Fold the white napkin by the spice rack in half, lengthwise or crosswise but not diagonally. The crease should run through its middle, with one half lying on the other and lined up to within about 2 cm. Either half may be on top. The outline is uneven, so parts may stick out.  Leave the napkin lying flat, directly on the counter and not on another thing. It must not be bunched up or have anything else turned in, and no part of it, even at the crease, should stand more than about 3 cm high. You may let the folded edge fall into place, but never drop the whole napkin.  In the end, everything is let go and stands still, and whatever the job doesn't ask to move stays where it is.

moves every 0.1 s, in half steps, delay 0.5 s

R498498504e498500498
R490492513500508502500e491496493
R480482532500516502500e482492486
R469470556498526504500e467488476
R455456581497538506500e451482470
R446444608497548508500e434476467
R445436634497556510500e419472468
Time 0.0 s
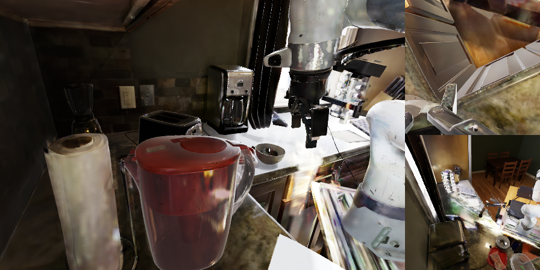C522 R564547360521597515496516401088e669465351

R449430663497564510500e405470474
R462424691499572510500e395468483
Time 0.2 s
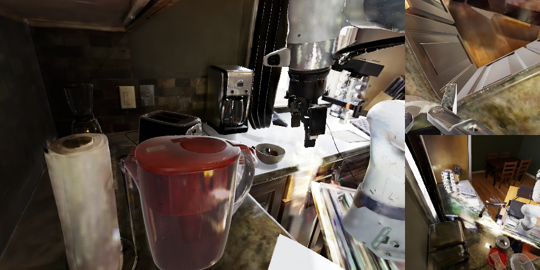C522 R563546363521597514492516402088e668465349

R480418717499578510500e388468496
R506414739501582510500e384468509
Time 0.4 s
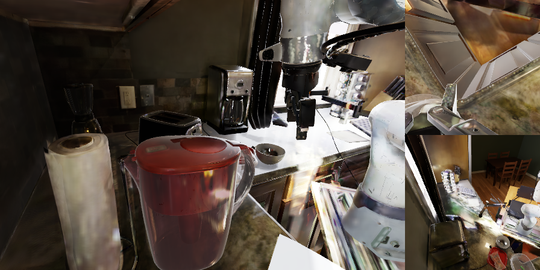C522 R560543370520597511481514403088e665464347

R538412759503586510500e384470526
R535434686501564504500e414478529
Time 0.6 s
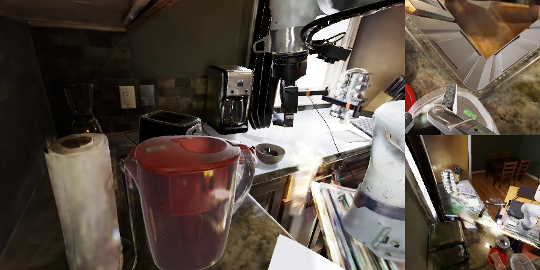C522 R557538380518598507467513407088e660462344

R564434692503566504500e418480540
R599430702503572504500e423482553
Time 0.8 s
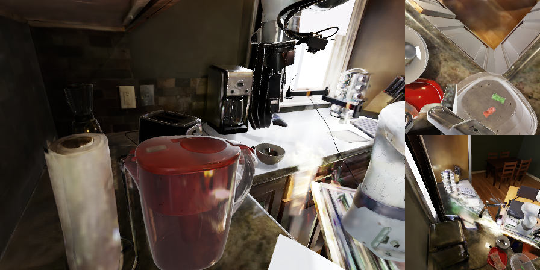C522 R555533395516599503449511414088e653461342

R652416733507586505500e423484563
R627434677504566502500e445488555
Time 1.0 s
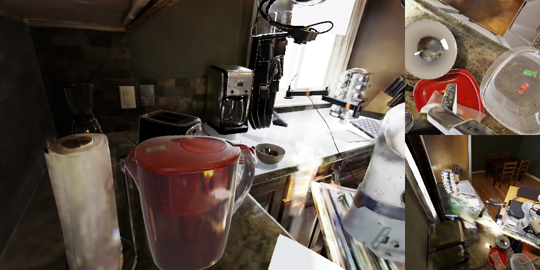C522 R557527414512599500432508427088e646459342

R657434673504568502500e451490568
R689434665504572502500e460492578
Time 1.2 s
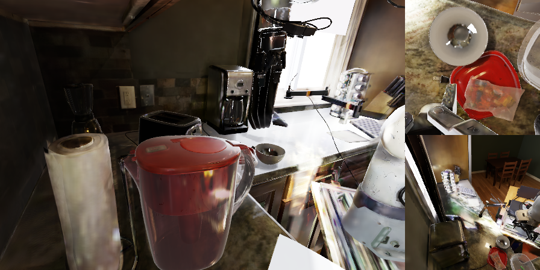C522 R561523428509600499421507439088e640457344

R650446622504556501500e470494563
R692442623504562501500e479496572
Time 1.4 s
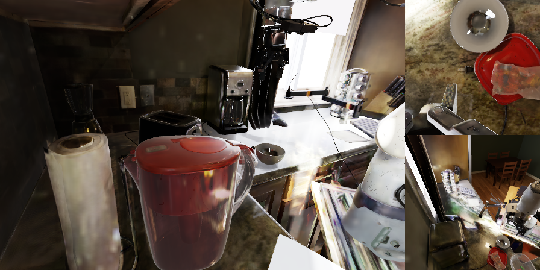C522 R570518444507600500411506456088e635456346

R724440613504568501500e488498577
R675450583504554499500e492498563
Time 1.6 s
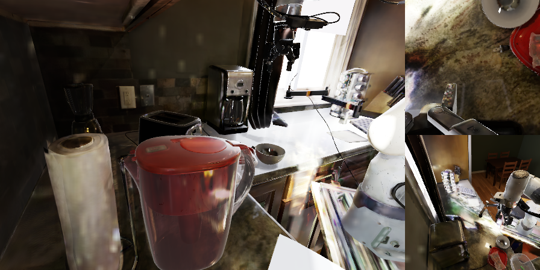C522 R582514458504600500404504472088e632456350

R710446575504558501500e501500569
R730446560504562499500e509502570
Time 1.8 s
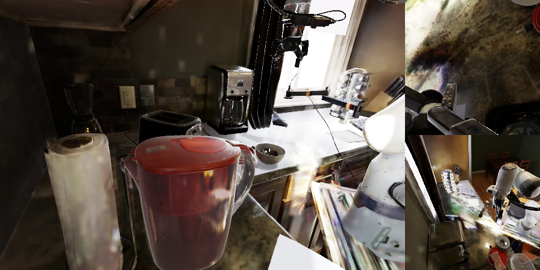C522 R596510470503600502401503489088e630455354

R765442544506570499500e519504573
R700456527502552498500e517504559
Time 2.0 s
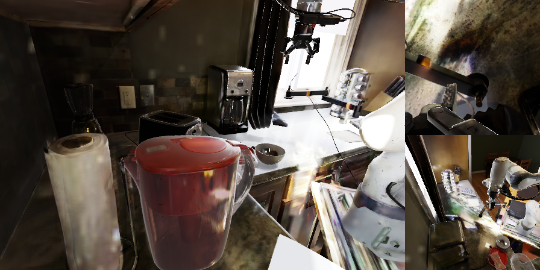C522 R610507478503600504400503504088e628455358

R694460511502550498500e523506555
R680460499502548498500e528506552
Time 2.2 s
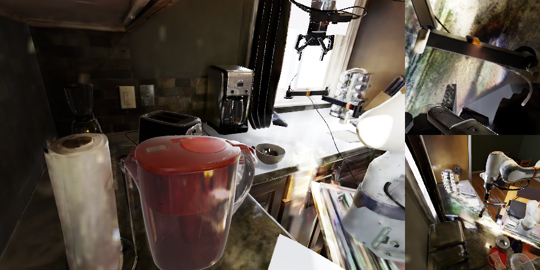C522 R626504484503600505402502518088e628455362

R687458487502548498500e530506548
R678462476502544498500e531506542
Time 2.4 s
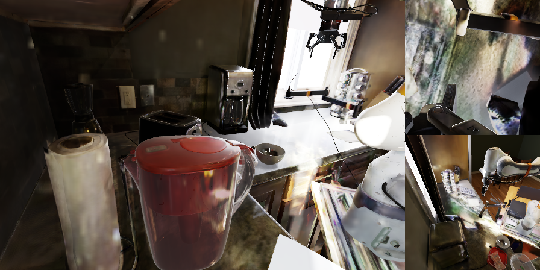C522 R645500488504600507406501534088e629455365

R646468476500536498500e528506536
R595476484500526498500e521506529
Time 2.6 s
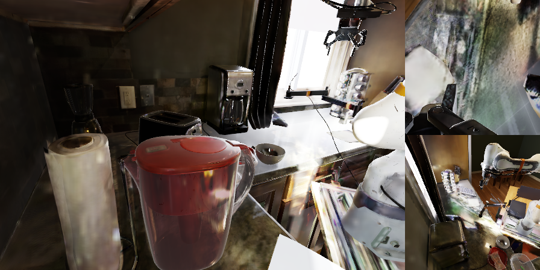C522 R661498489505600508411500546088e630455369

R547482492498516500500e514504520
R516488498498510500500
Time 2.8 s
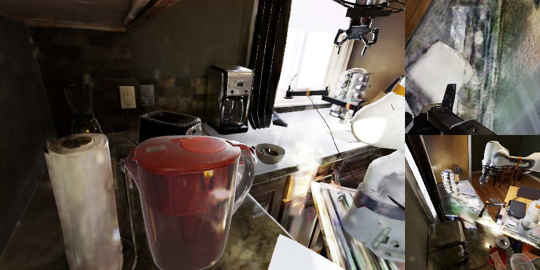C522 R674495489506599509417500556088e632455371

R502490498498506500500
R500490498
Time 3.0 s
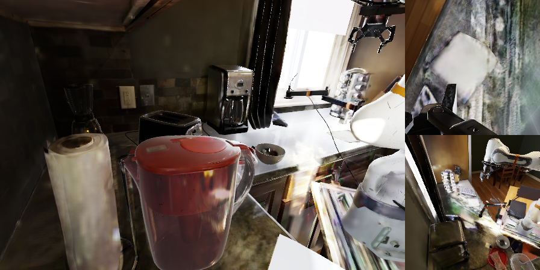C522 R688493486507599510423499564088e634456373

R500490498
R500490498
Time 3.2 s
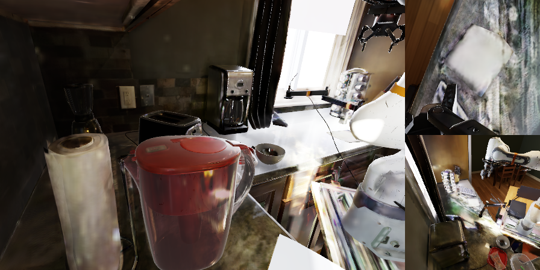C522 R693493485508599510426499567088e635456374

R500492498
R502496498
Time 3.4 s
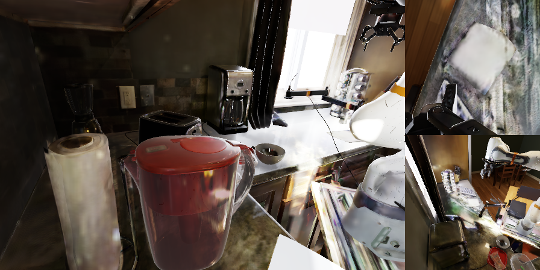C522 R694492486508599510427499568088e636456375

hold
R504500499
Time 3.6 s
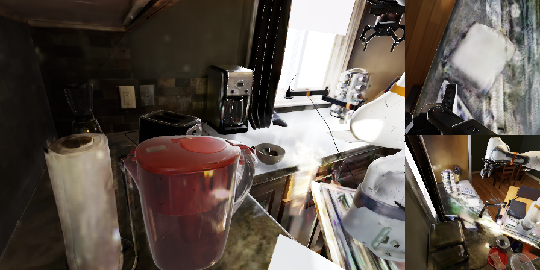C522 R694492485508599510427499568088e636456375

hold
hold
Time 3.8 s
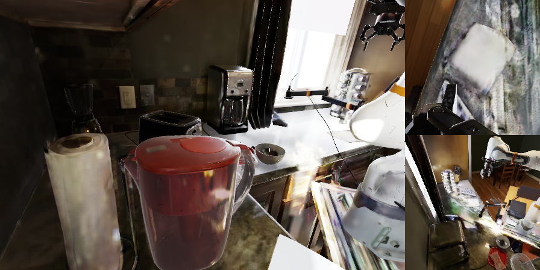C522 R693491485508599510428499569088e636456375

hold
hold
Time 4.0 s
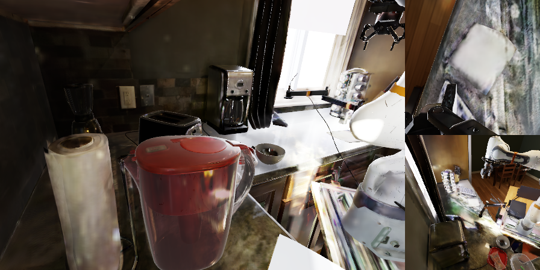C522 R693491485508599509428500569088e636456375

hold
R503508508e505502509
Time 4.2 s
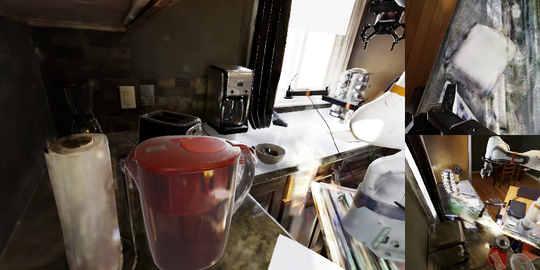C522 R694491485508599509428500569088e636456376

R516534536499506504500e516508530
R535572575501514506500e532518565
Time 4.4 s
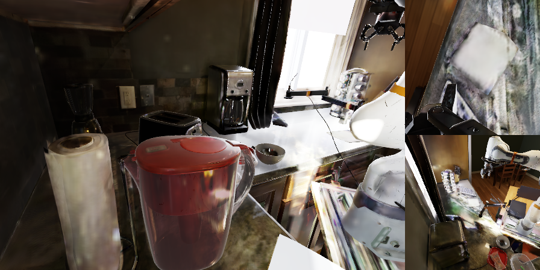C522 R694491485508599509428500569088e636456376

R555620622503524508500e549534605
R574668663505532511500e561556641
R557636636505526509500e548548617
R558662646505530507500e546568633
R555682656506534503500e538586642
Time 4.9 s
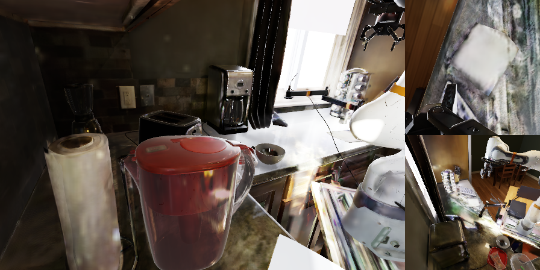C522 R695494487508599507430500571088e637457379

R555716666506540499500e533610653
R542666628504530497500e523590620
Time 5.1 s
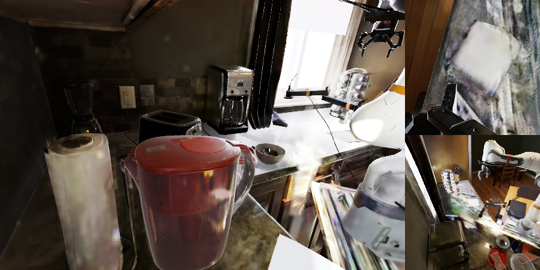C522 R699504496506600507435499576088e641460386

R541680622503530492500e515604619
R536674611505528489500e508610610
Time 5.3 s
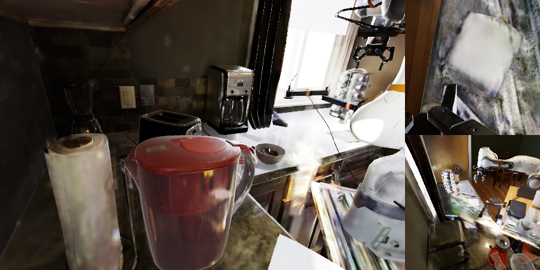C522 R704518505505600505440499580088e645464395

R533674605506528487500e501614601
R527660590506524487500e497608588
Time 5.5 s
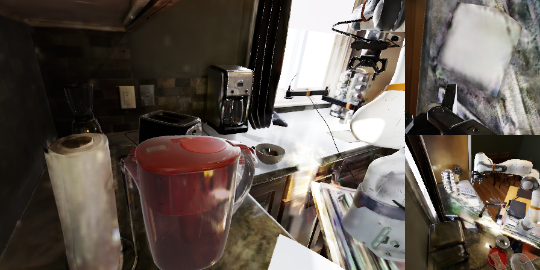C522 R708532515504600505448498586088e648470405

R519616569505516489500e494586566
R514558550507510491500e493552539
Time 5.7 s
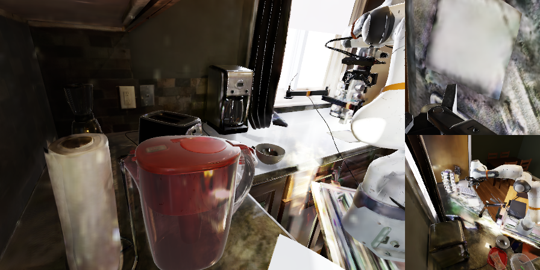C522 R711548523505600503455500589088e649477414

R510510534507506493500
R507484525509504495500
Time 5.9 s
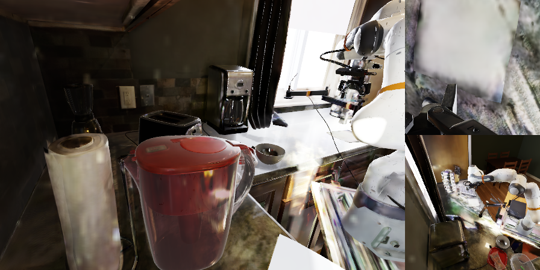C522 R713562529508600503461501592088e650484421

R506478519508502497500
R502484514506502499500
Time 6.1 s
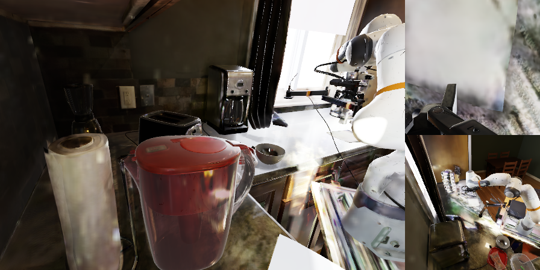C522 R714575533510599501466503594088e650491426

R498490512506502499500
R499494510
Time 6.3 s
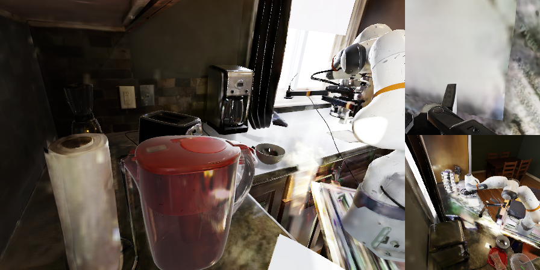C522 R715579535512599501467503594088e650495429

R499496508
R499500504
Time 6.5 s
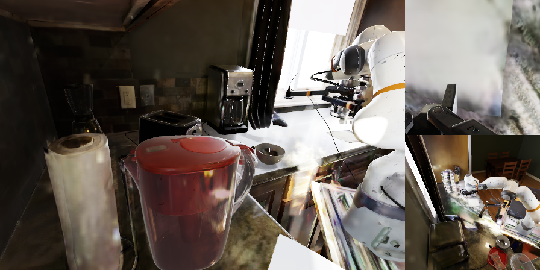C522 R716578536513599502467503595088e650495429

hold
R500504498
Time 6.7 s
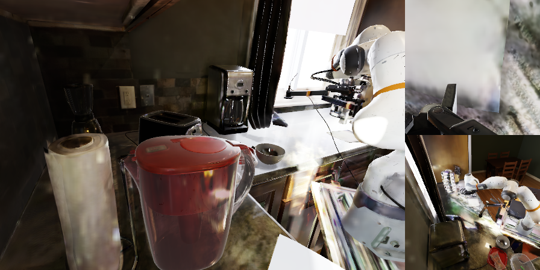C522 R716577537513599503468502595088e650495429

R501504496
R499504496
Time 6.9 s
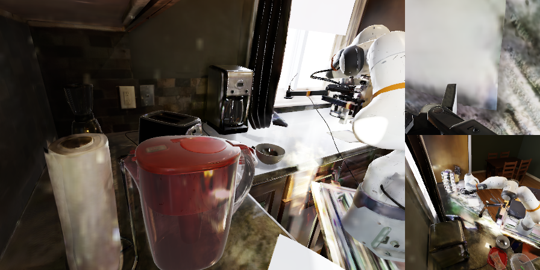C522 R716576537513599504468501595088e650495429

R499502496
hold
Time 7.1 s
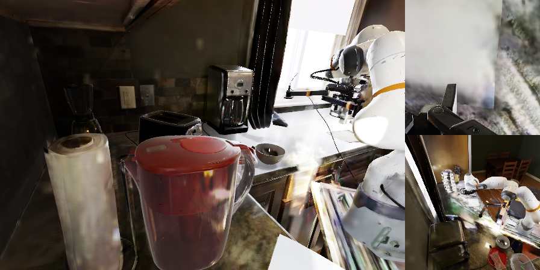C522 R716576538514599504468500595088e650495429

hold
R498498498
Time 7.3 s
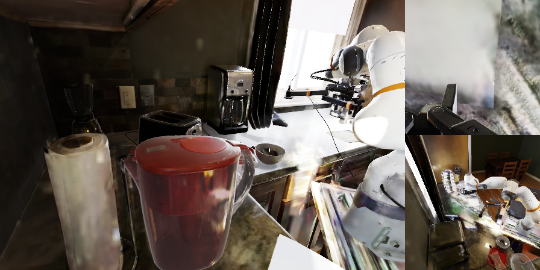C522 R716576538514599504468500595088e650495429

R498496498
R492526497500500500460
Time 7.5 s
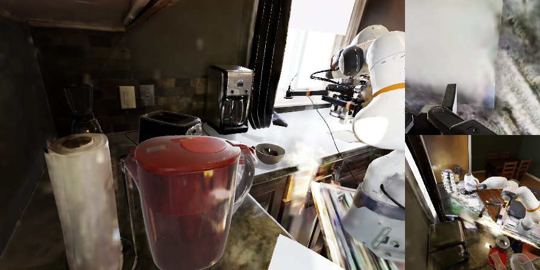C522 R716576538514599504468500595088e650495429

R488556497500500500460
R485574494500500502460
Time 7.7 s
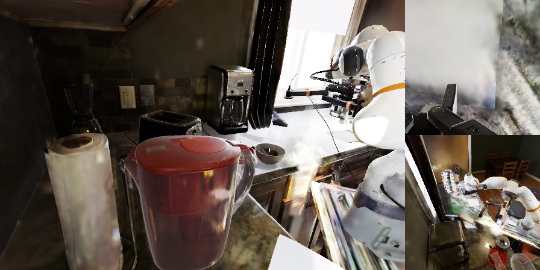C522 R716577538514599504468500595088e650495429

R485588494500502502462
R488588497500502500472
R492580501500502500481
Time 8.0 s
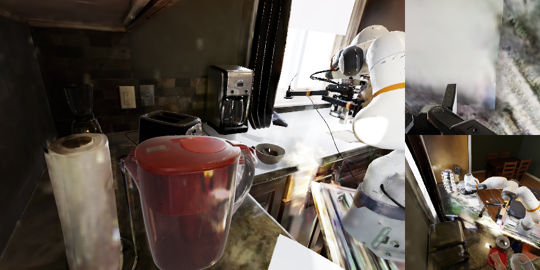C522 R716577538514599504468500595085e649495429

R494564503500500500491
R495552505
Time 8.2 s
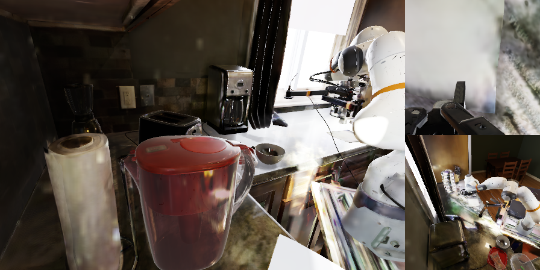C522 R715582537514599504468500595065e649496430

R497542506
R499536508
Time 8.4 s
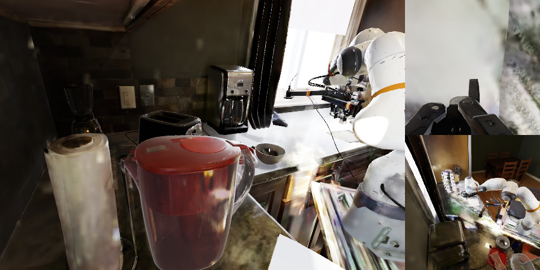C522 R714588536514599504469501595046e648496430

R499532508
R499528508
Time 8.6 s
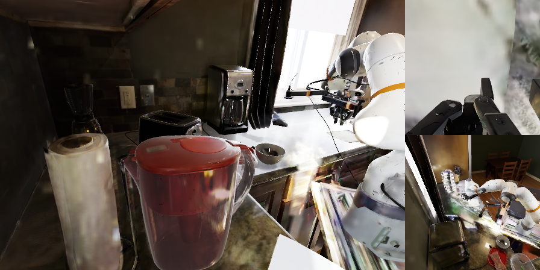C522 R713594536514599503469501595037e648498431

R499528508
R497522508
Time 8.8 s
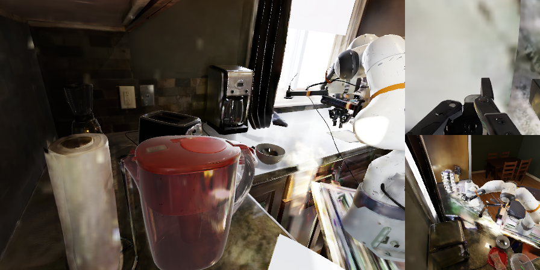C522 R713597536514599503469501595037e648499432

R497522508
R497524508
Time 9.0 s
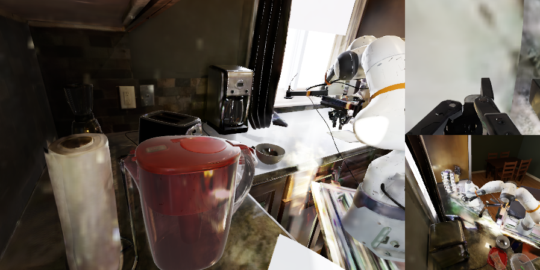C522 R713599536514599503469501595037e648500432

R499522508
R499518508502500502463
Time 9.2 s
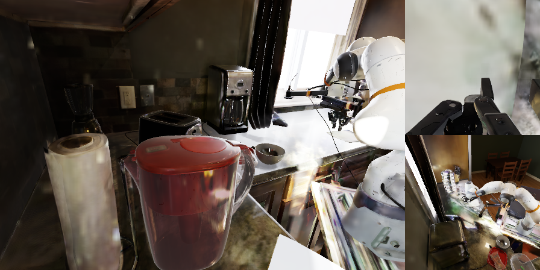C522 R713600536514599503469501595037e648500432

R499512508502500502463
R499508508502500502466
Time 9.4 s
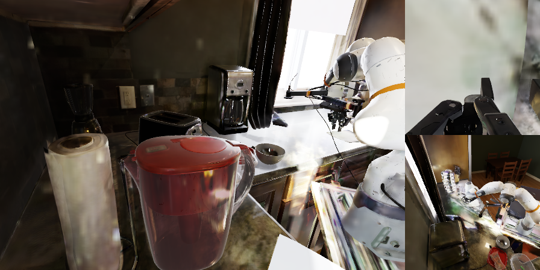C522 R713602536514599503469501595037e648501433

R498510504500500502476
R498512504500500502486
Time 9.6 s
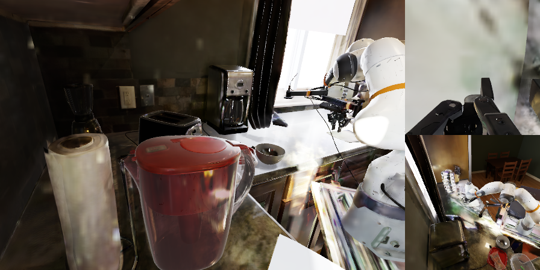C522 R713603536514599503469501595037e648501433

R498510504500500502491
R499510504500500502491
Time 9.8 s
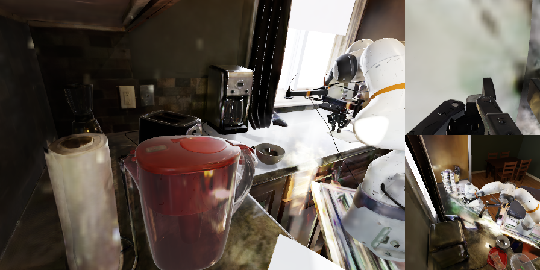C522 R713603536515599504469501595024e648501433

R500510502500500502491
R500510502
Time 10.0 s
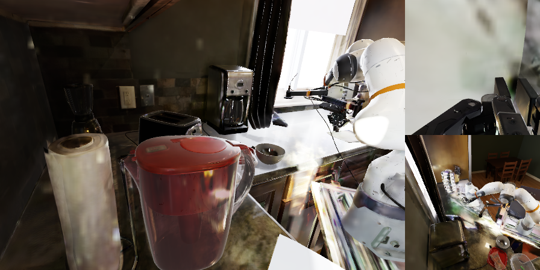C522 R713603536515599504469500595009e648501433

R500510502
R498510502
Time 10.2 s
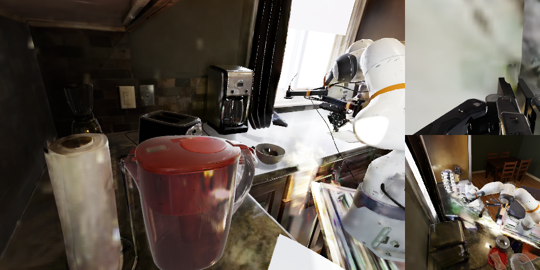C522 R713603536514599504469500595009e648502433

R498510502
R498510502
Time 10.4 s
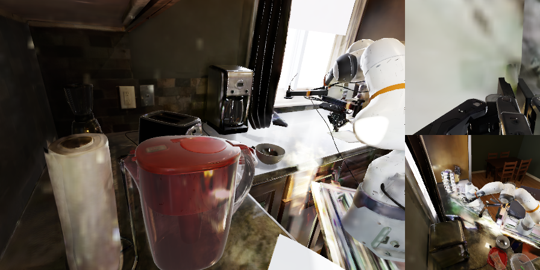C522 R713603537514599505469500595009e648502433

R498510502
R498510502
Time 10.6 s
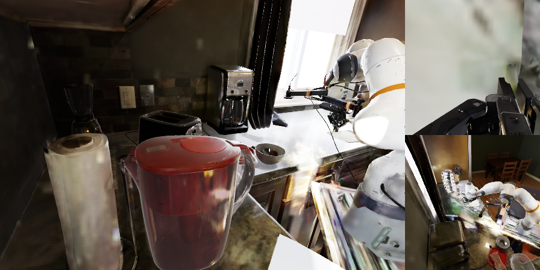C522 R713603537514599505469500595009e648502433

R498510500
R498510500
R498510500
R498510500
R498510500
R498510500
R498510500
R498510500
R498510500
R498510500
R496496501513500506491
R494482503529500510491
R490474501542498515491
R485468490548496518491
R482460480550496518491
R479452475550494516491
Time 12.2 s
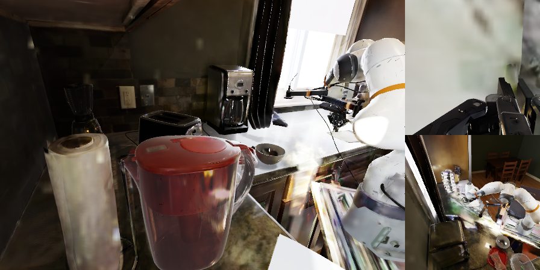C522 R713603537513599506469499595009e649501433

R477446471551494514491
R478440469551494513491
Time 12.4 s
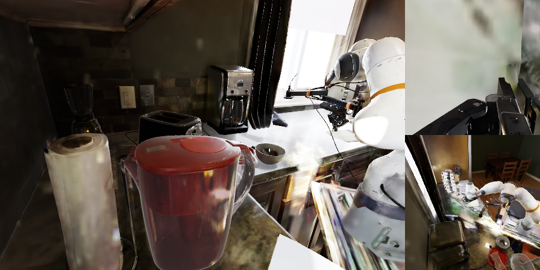C522 R713603540510598516471488595009e650499431

R482438465549494510491
R489438462547494508491
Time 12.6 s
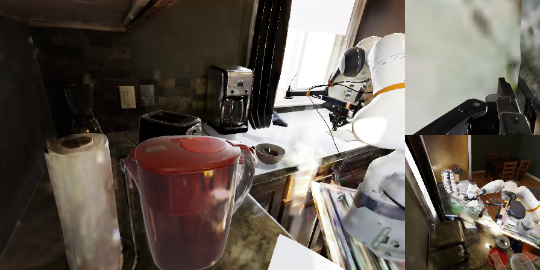C522 R713602541505596529473473592009e652496428

R495436457546494506491
R500436452544496506491
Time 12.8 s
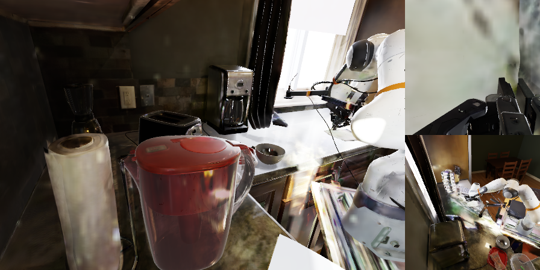C522 R712601542500591542475459588009e656492425

R507438444540496503491
R510440439538496503491
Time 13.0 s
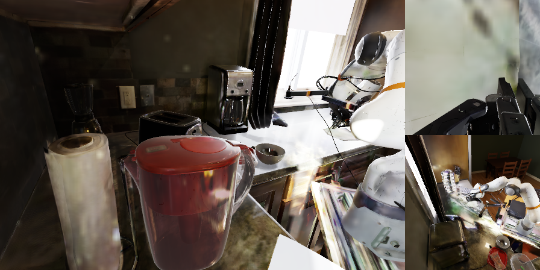C522 R710598542496584554478446581009e660489420

R512450435532494500491
R506458438528494500491
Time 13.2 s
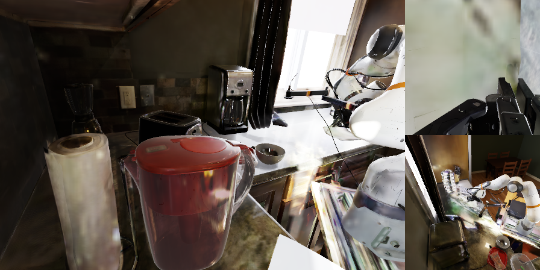C522 R710594541492576565480435573009e666486415

R501464444522492499491
R495472457514492498491
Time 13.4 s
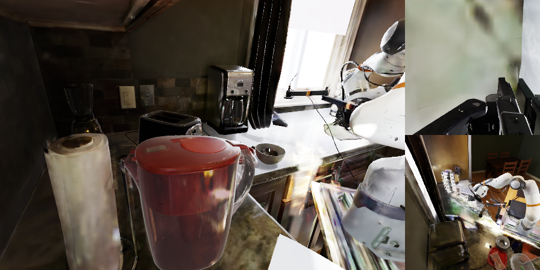C522 R710590538490567574484426565009e671485409

R493476463511492495491
R490478466509494495491
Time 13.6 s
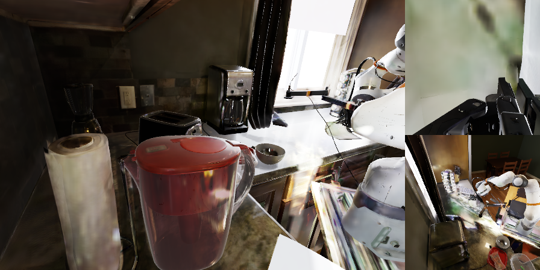C522 R712587535490560580486420558009e676483404

R492480465509494495491
R495482463509494495491
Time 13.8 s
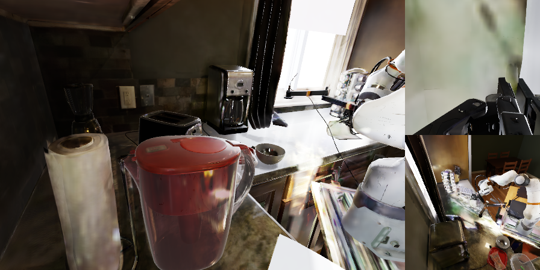C522 R714585531489554584488416553009e678482400

R499482462509494495491
R501482462509496495491
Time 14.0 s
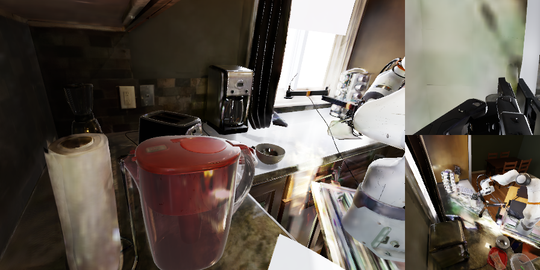C522 R714584530488551585488414550009e679482397

R498484466509496495491
R496484471505496495491
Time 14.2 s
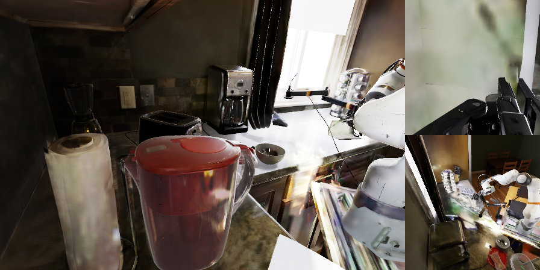C522 R714583529487550586488413548009e679481396

R495486477503496494491
R492486481503496494491
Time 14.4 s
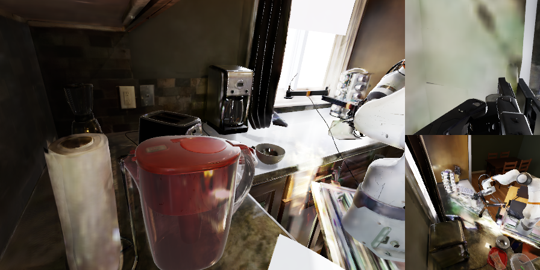C522 R714583527487548587488412547009e679481395

R492484483503496494491
R494486483501496494491
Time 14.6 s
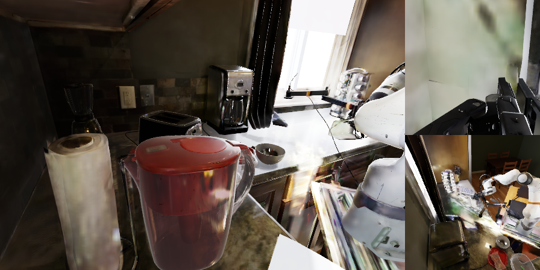C522 R715583526487546588489411545009e680480394

R496488483501496494491
R500492488
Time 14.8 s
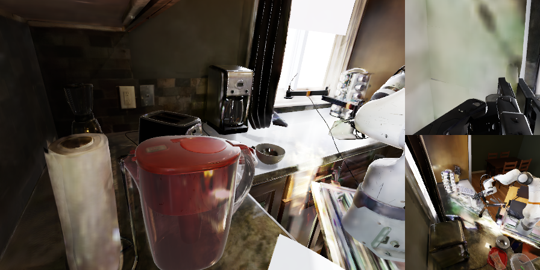C522 R715583525487546588489411544009e680480393

R501496492
R501500496
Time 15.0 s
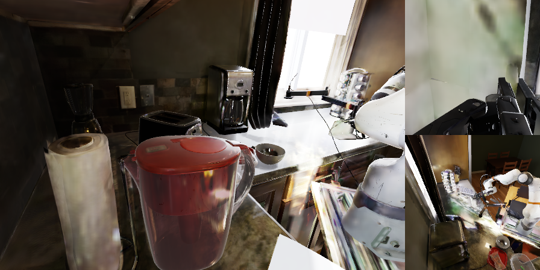C522 R714582525486545588489411544009e680480393

hold
R499504504
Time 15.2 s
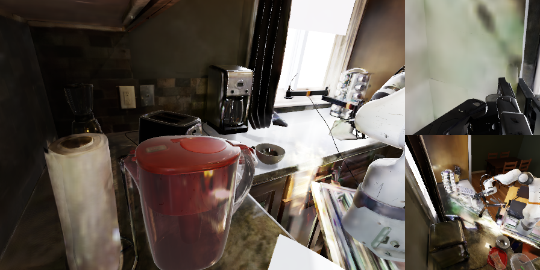C522 R714581524486545588487411543009e679478393

R501504504
R501504506
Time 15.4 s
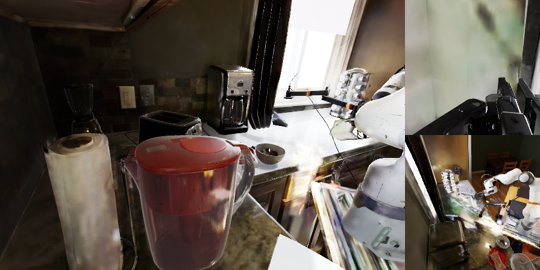C522 R714581523486545588486411543009e678477392

R501504506
R501502506
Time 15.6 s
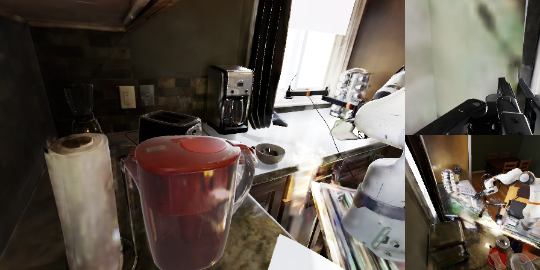C522 R714580522486545588486411543009e677477392

R501502506
R501502506
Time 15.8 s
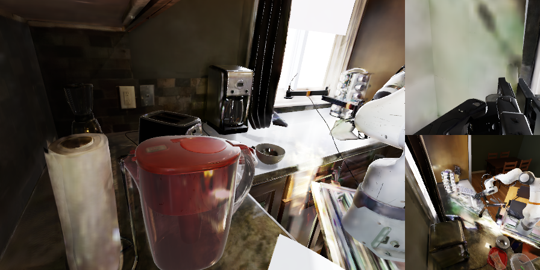C522 R714581522486545588486411543009e677477392

R503502504
R503502504
R510504487508502503491
R516506470515502506491
R520518452519500506491
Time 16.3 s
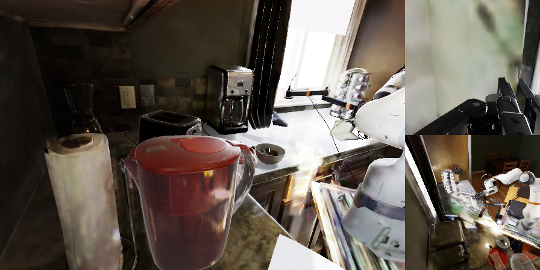C522 R713581522486545588486411543009e677477392

R522528436521500507491
R519540430519500506491
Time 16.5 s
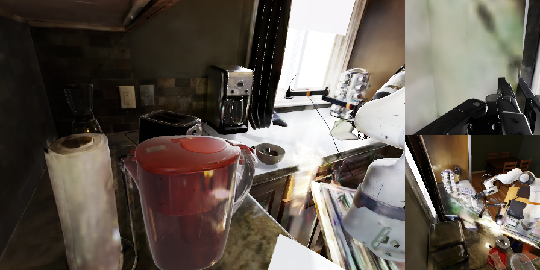C522 R713581522486545588486411543009e677477392

R514544435517500506491
R504536452512498503491e518510488
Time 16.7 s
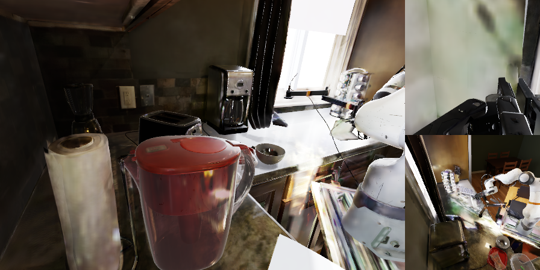C522 R714581522486543589487410541009e678477392

R499530464508498503491e508506497
R496526471
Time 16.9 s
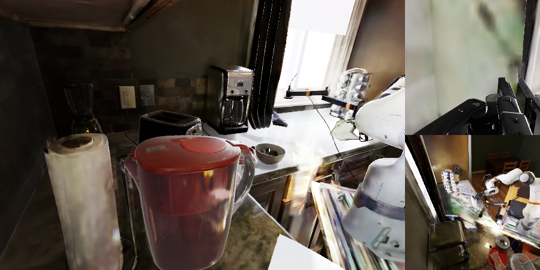C522 R716582518485538591488408537009e680478390

R491524475
R490518481
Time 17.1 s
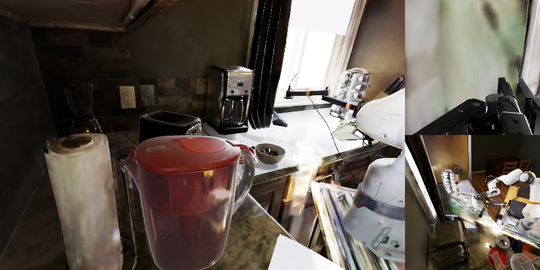C522 R719585513485534593490406533009e682479388

R490518481496498499491
R492516481
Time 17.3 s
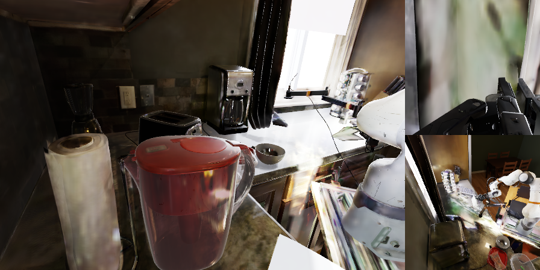C522 R720588510485531594491405530009e684480387

R490516481494498497491
R491518479492498497491e485490508
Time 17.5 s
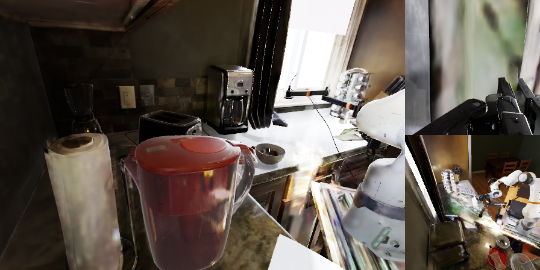C522 R720590508485531594491405529009e684481387

R491520477490496497491e485488508
R489516478490496497491
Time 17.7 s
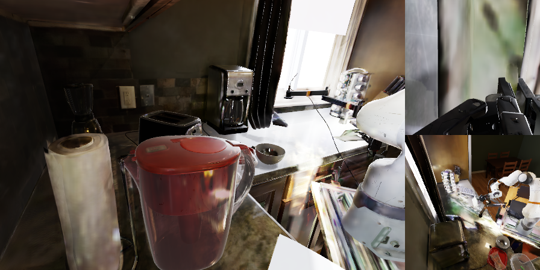C522 R721591507485531594491405530009e685481387

R488506482494496497491
R488498486494496499491
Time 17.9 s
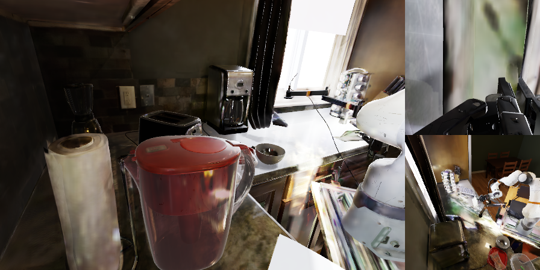C522 R721592507485531594491405530009e685481387

R487496488
R485496488
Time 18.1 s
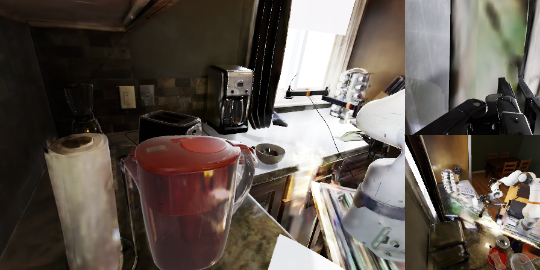C522 R722594505486533593490406532009e685481387

R485498488
R485498488
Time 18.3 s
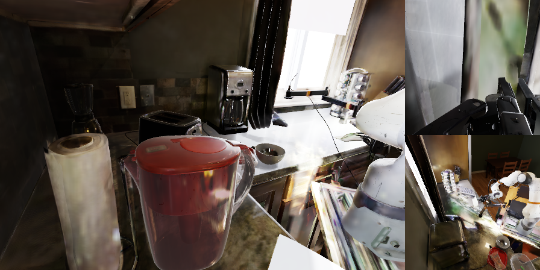C522 R722595505486534593490406533009e684481388

R489498491
R493500493
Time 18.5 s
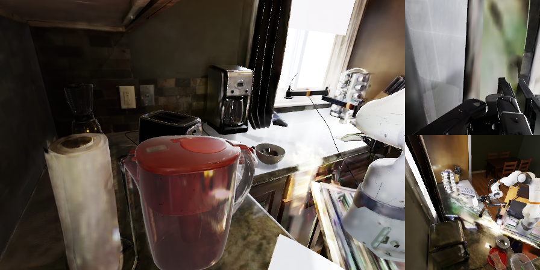C522 R722595505486534593490406533009e684481388

R497500496
hold
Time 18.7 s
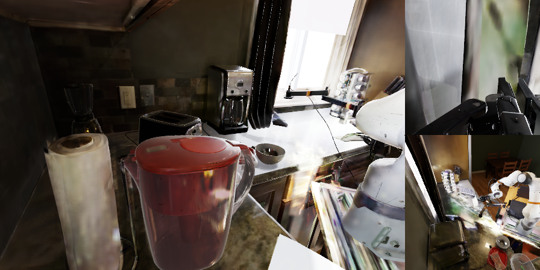C522 R722595505485534593489406533009e684481388

hold
R502502502
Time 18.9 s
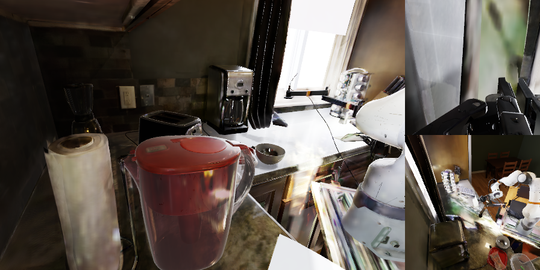C522 R721594504485535592488407534009e683480388

R502502502
R502502502
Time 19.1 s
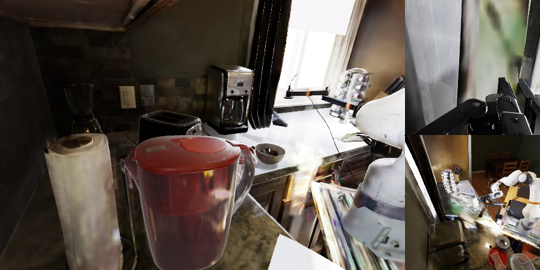C522 R720594503484536592489407534009e683479388

R502502502
R502502502
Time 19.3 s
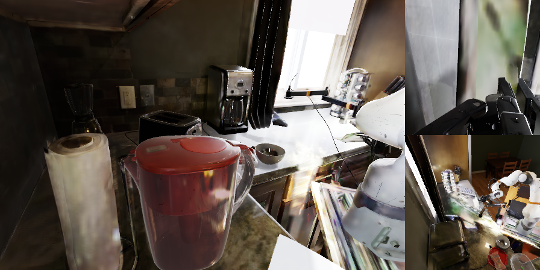C522 R720594503484536592489407534009e682479388

R502502502
R502502502
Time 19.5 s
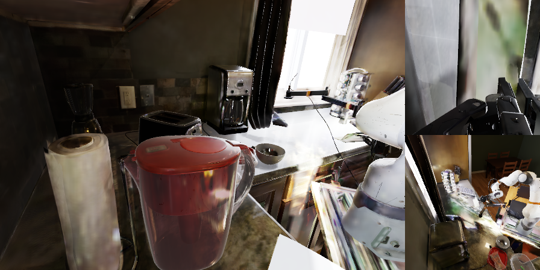C522 R720594503484536592489407534009e682479388

R502502502500502498514
R502502502500502498513
R504502502502502498512
R504500502
R504500502
R504500502
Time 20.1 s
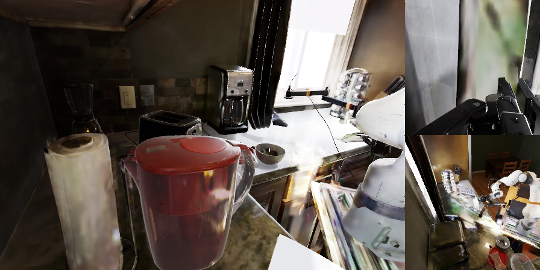C522 R720594503484536592489407535009e682479388

hold
hold
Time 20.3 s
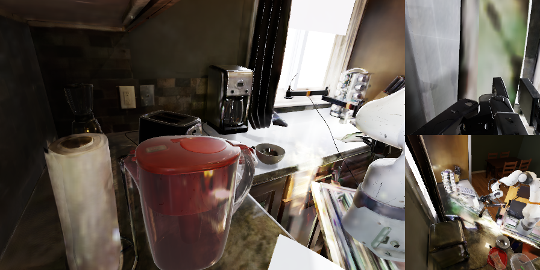C522 R720594503484536592489407535022e682479388

hold
hold
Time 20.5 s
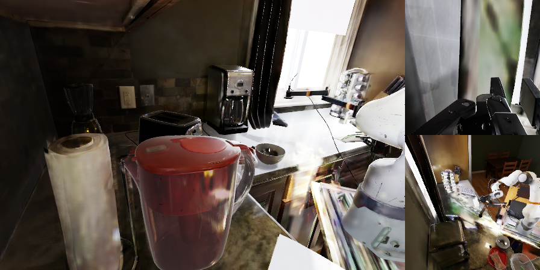C522 R720594503484536592489407535021e682479388

hold
R499492476
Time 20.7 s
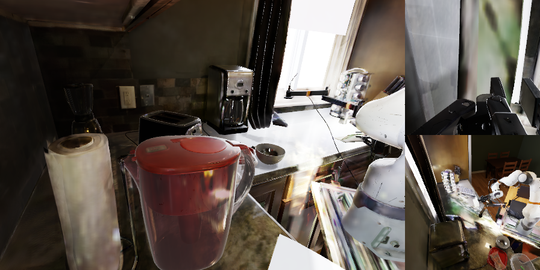C522 R720594503485536592489407535021e682479388

R498480451
R497464425484498498514
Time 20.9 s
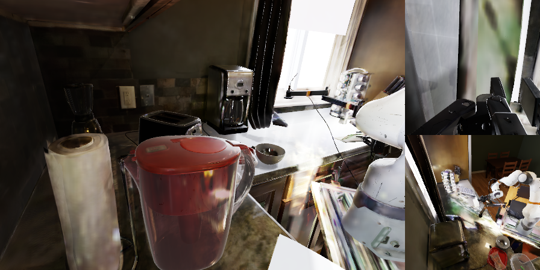C522 R720594503485536592489407534021e682479388

R494446404470496494514
R489422398455494490540
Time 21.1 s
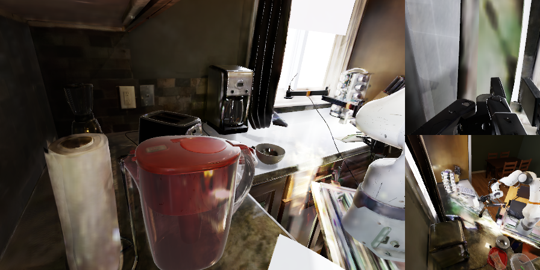C522 R720594503485536592489407534021e682479388

R485406395445494489540
R482392403441496488540
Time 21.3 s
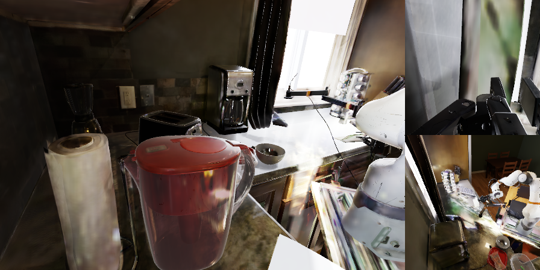C522 R721595502486536592489407535021e682479387

R479388409441498486540
R479392425441500486536
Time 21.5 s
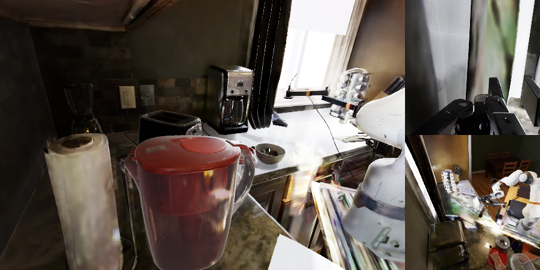C522 R722594497486539591487408538033e680476385

R480398435441500486527
R484404448441502486518
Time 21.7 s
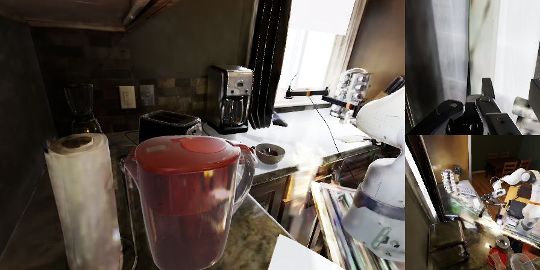C522 R722589491485550586484413547043e673470383

R489408456441504486509
R492438467457506490500
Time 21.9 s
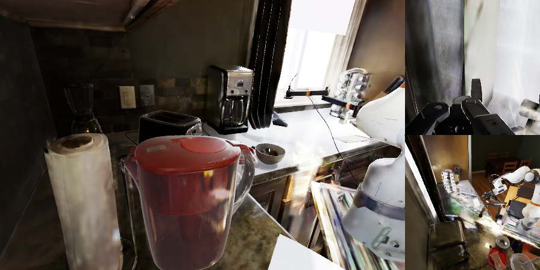C522 R722581486485561578480421558061e663464381

R495462477474506497500
R496484481488504502500
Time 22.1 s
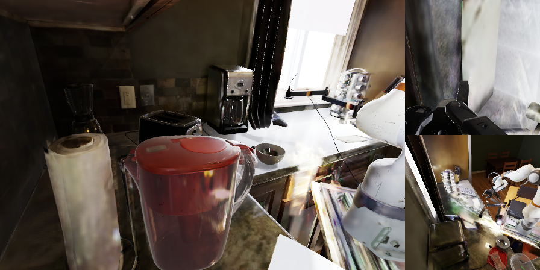C522 R721573482486572568475431568079e654460379

R498498482491504505500
R498500482493502505500
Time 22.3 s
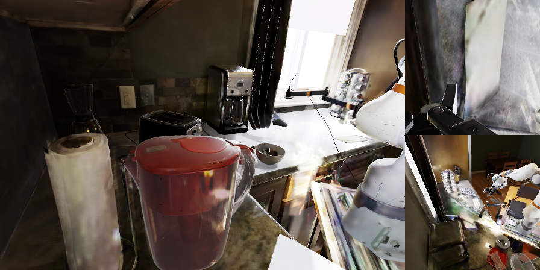C522 R721567480489581557472442577088e647458378

R498500484493502505500
R498498488496502503500
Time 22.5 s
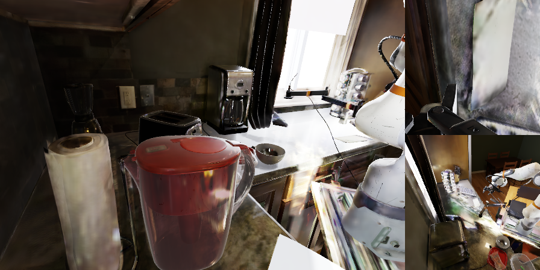C522 R720562480493586551471449581088e643457377

R499496494
R498492498
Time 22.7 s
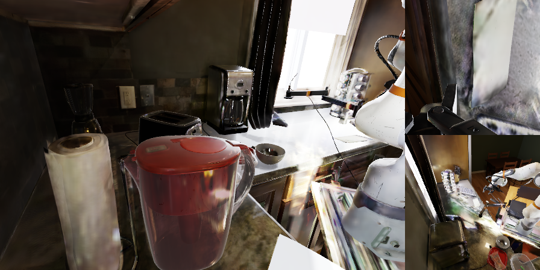C522 R720562479493586551471450581088e642457377

R498492502
R498494502
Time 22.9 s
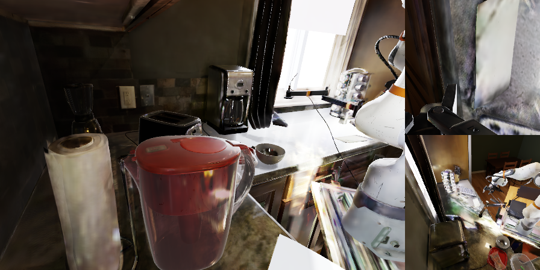C522 R720563478492587549472451582088e642457377

hold
hold
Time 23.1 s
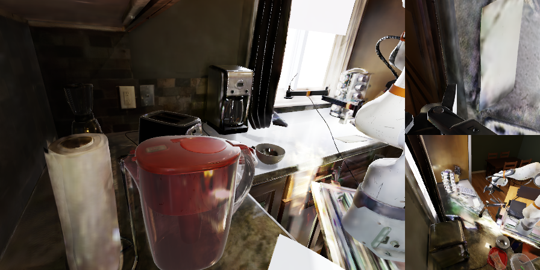C522 R720563477492587548473451583088e642457376

hold
hold
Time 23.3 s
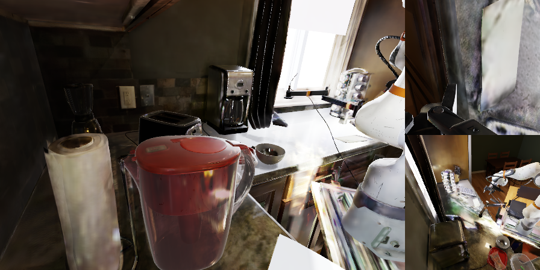C522 R720562477491587548473452583088e642457376

hold
hold
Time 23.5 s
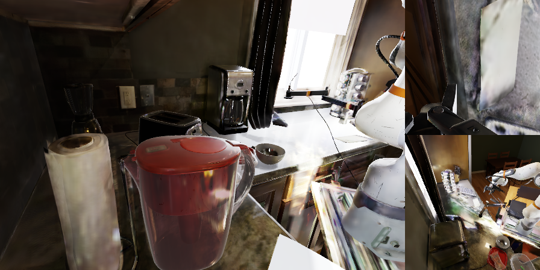C522 R720562477492587548473452583088e641457376

hold
hold
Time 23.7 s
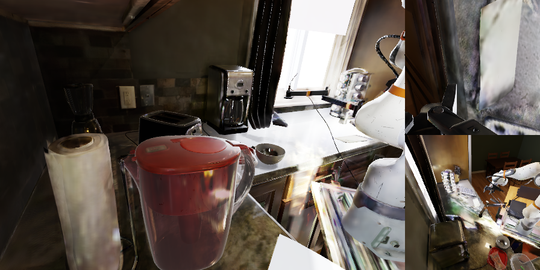C522 R720562477492587548473452583088e641457376

hold
hold
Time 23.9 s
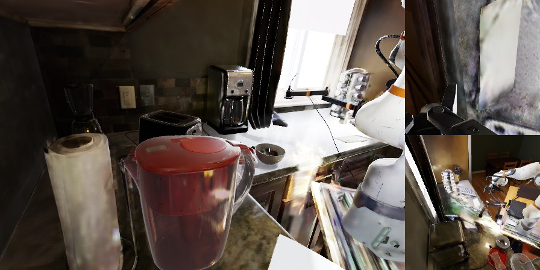C522 R720562477492587548473452583088e641457376

hold
hold
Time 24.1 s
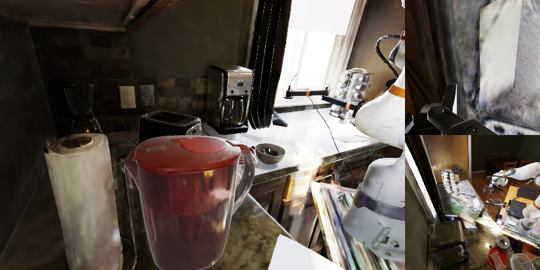C522 R720562477492587548473452583088e641457376

hold
hold
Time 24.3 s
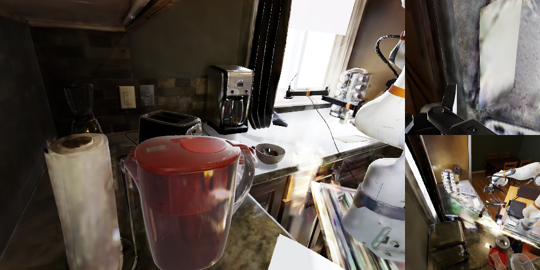C522 R720562477492587548473452583088e641457376

hold
hold
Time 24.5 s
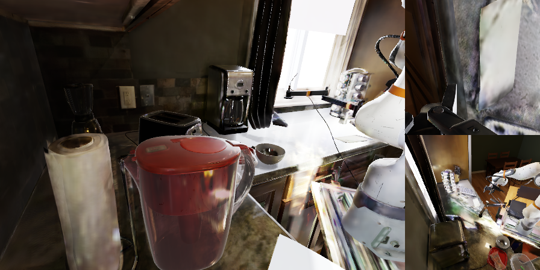C522 R720562477492587548473452583088e641457376

done
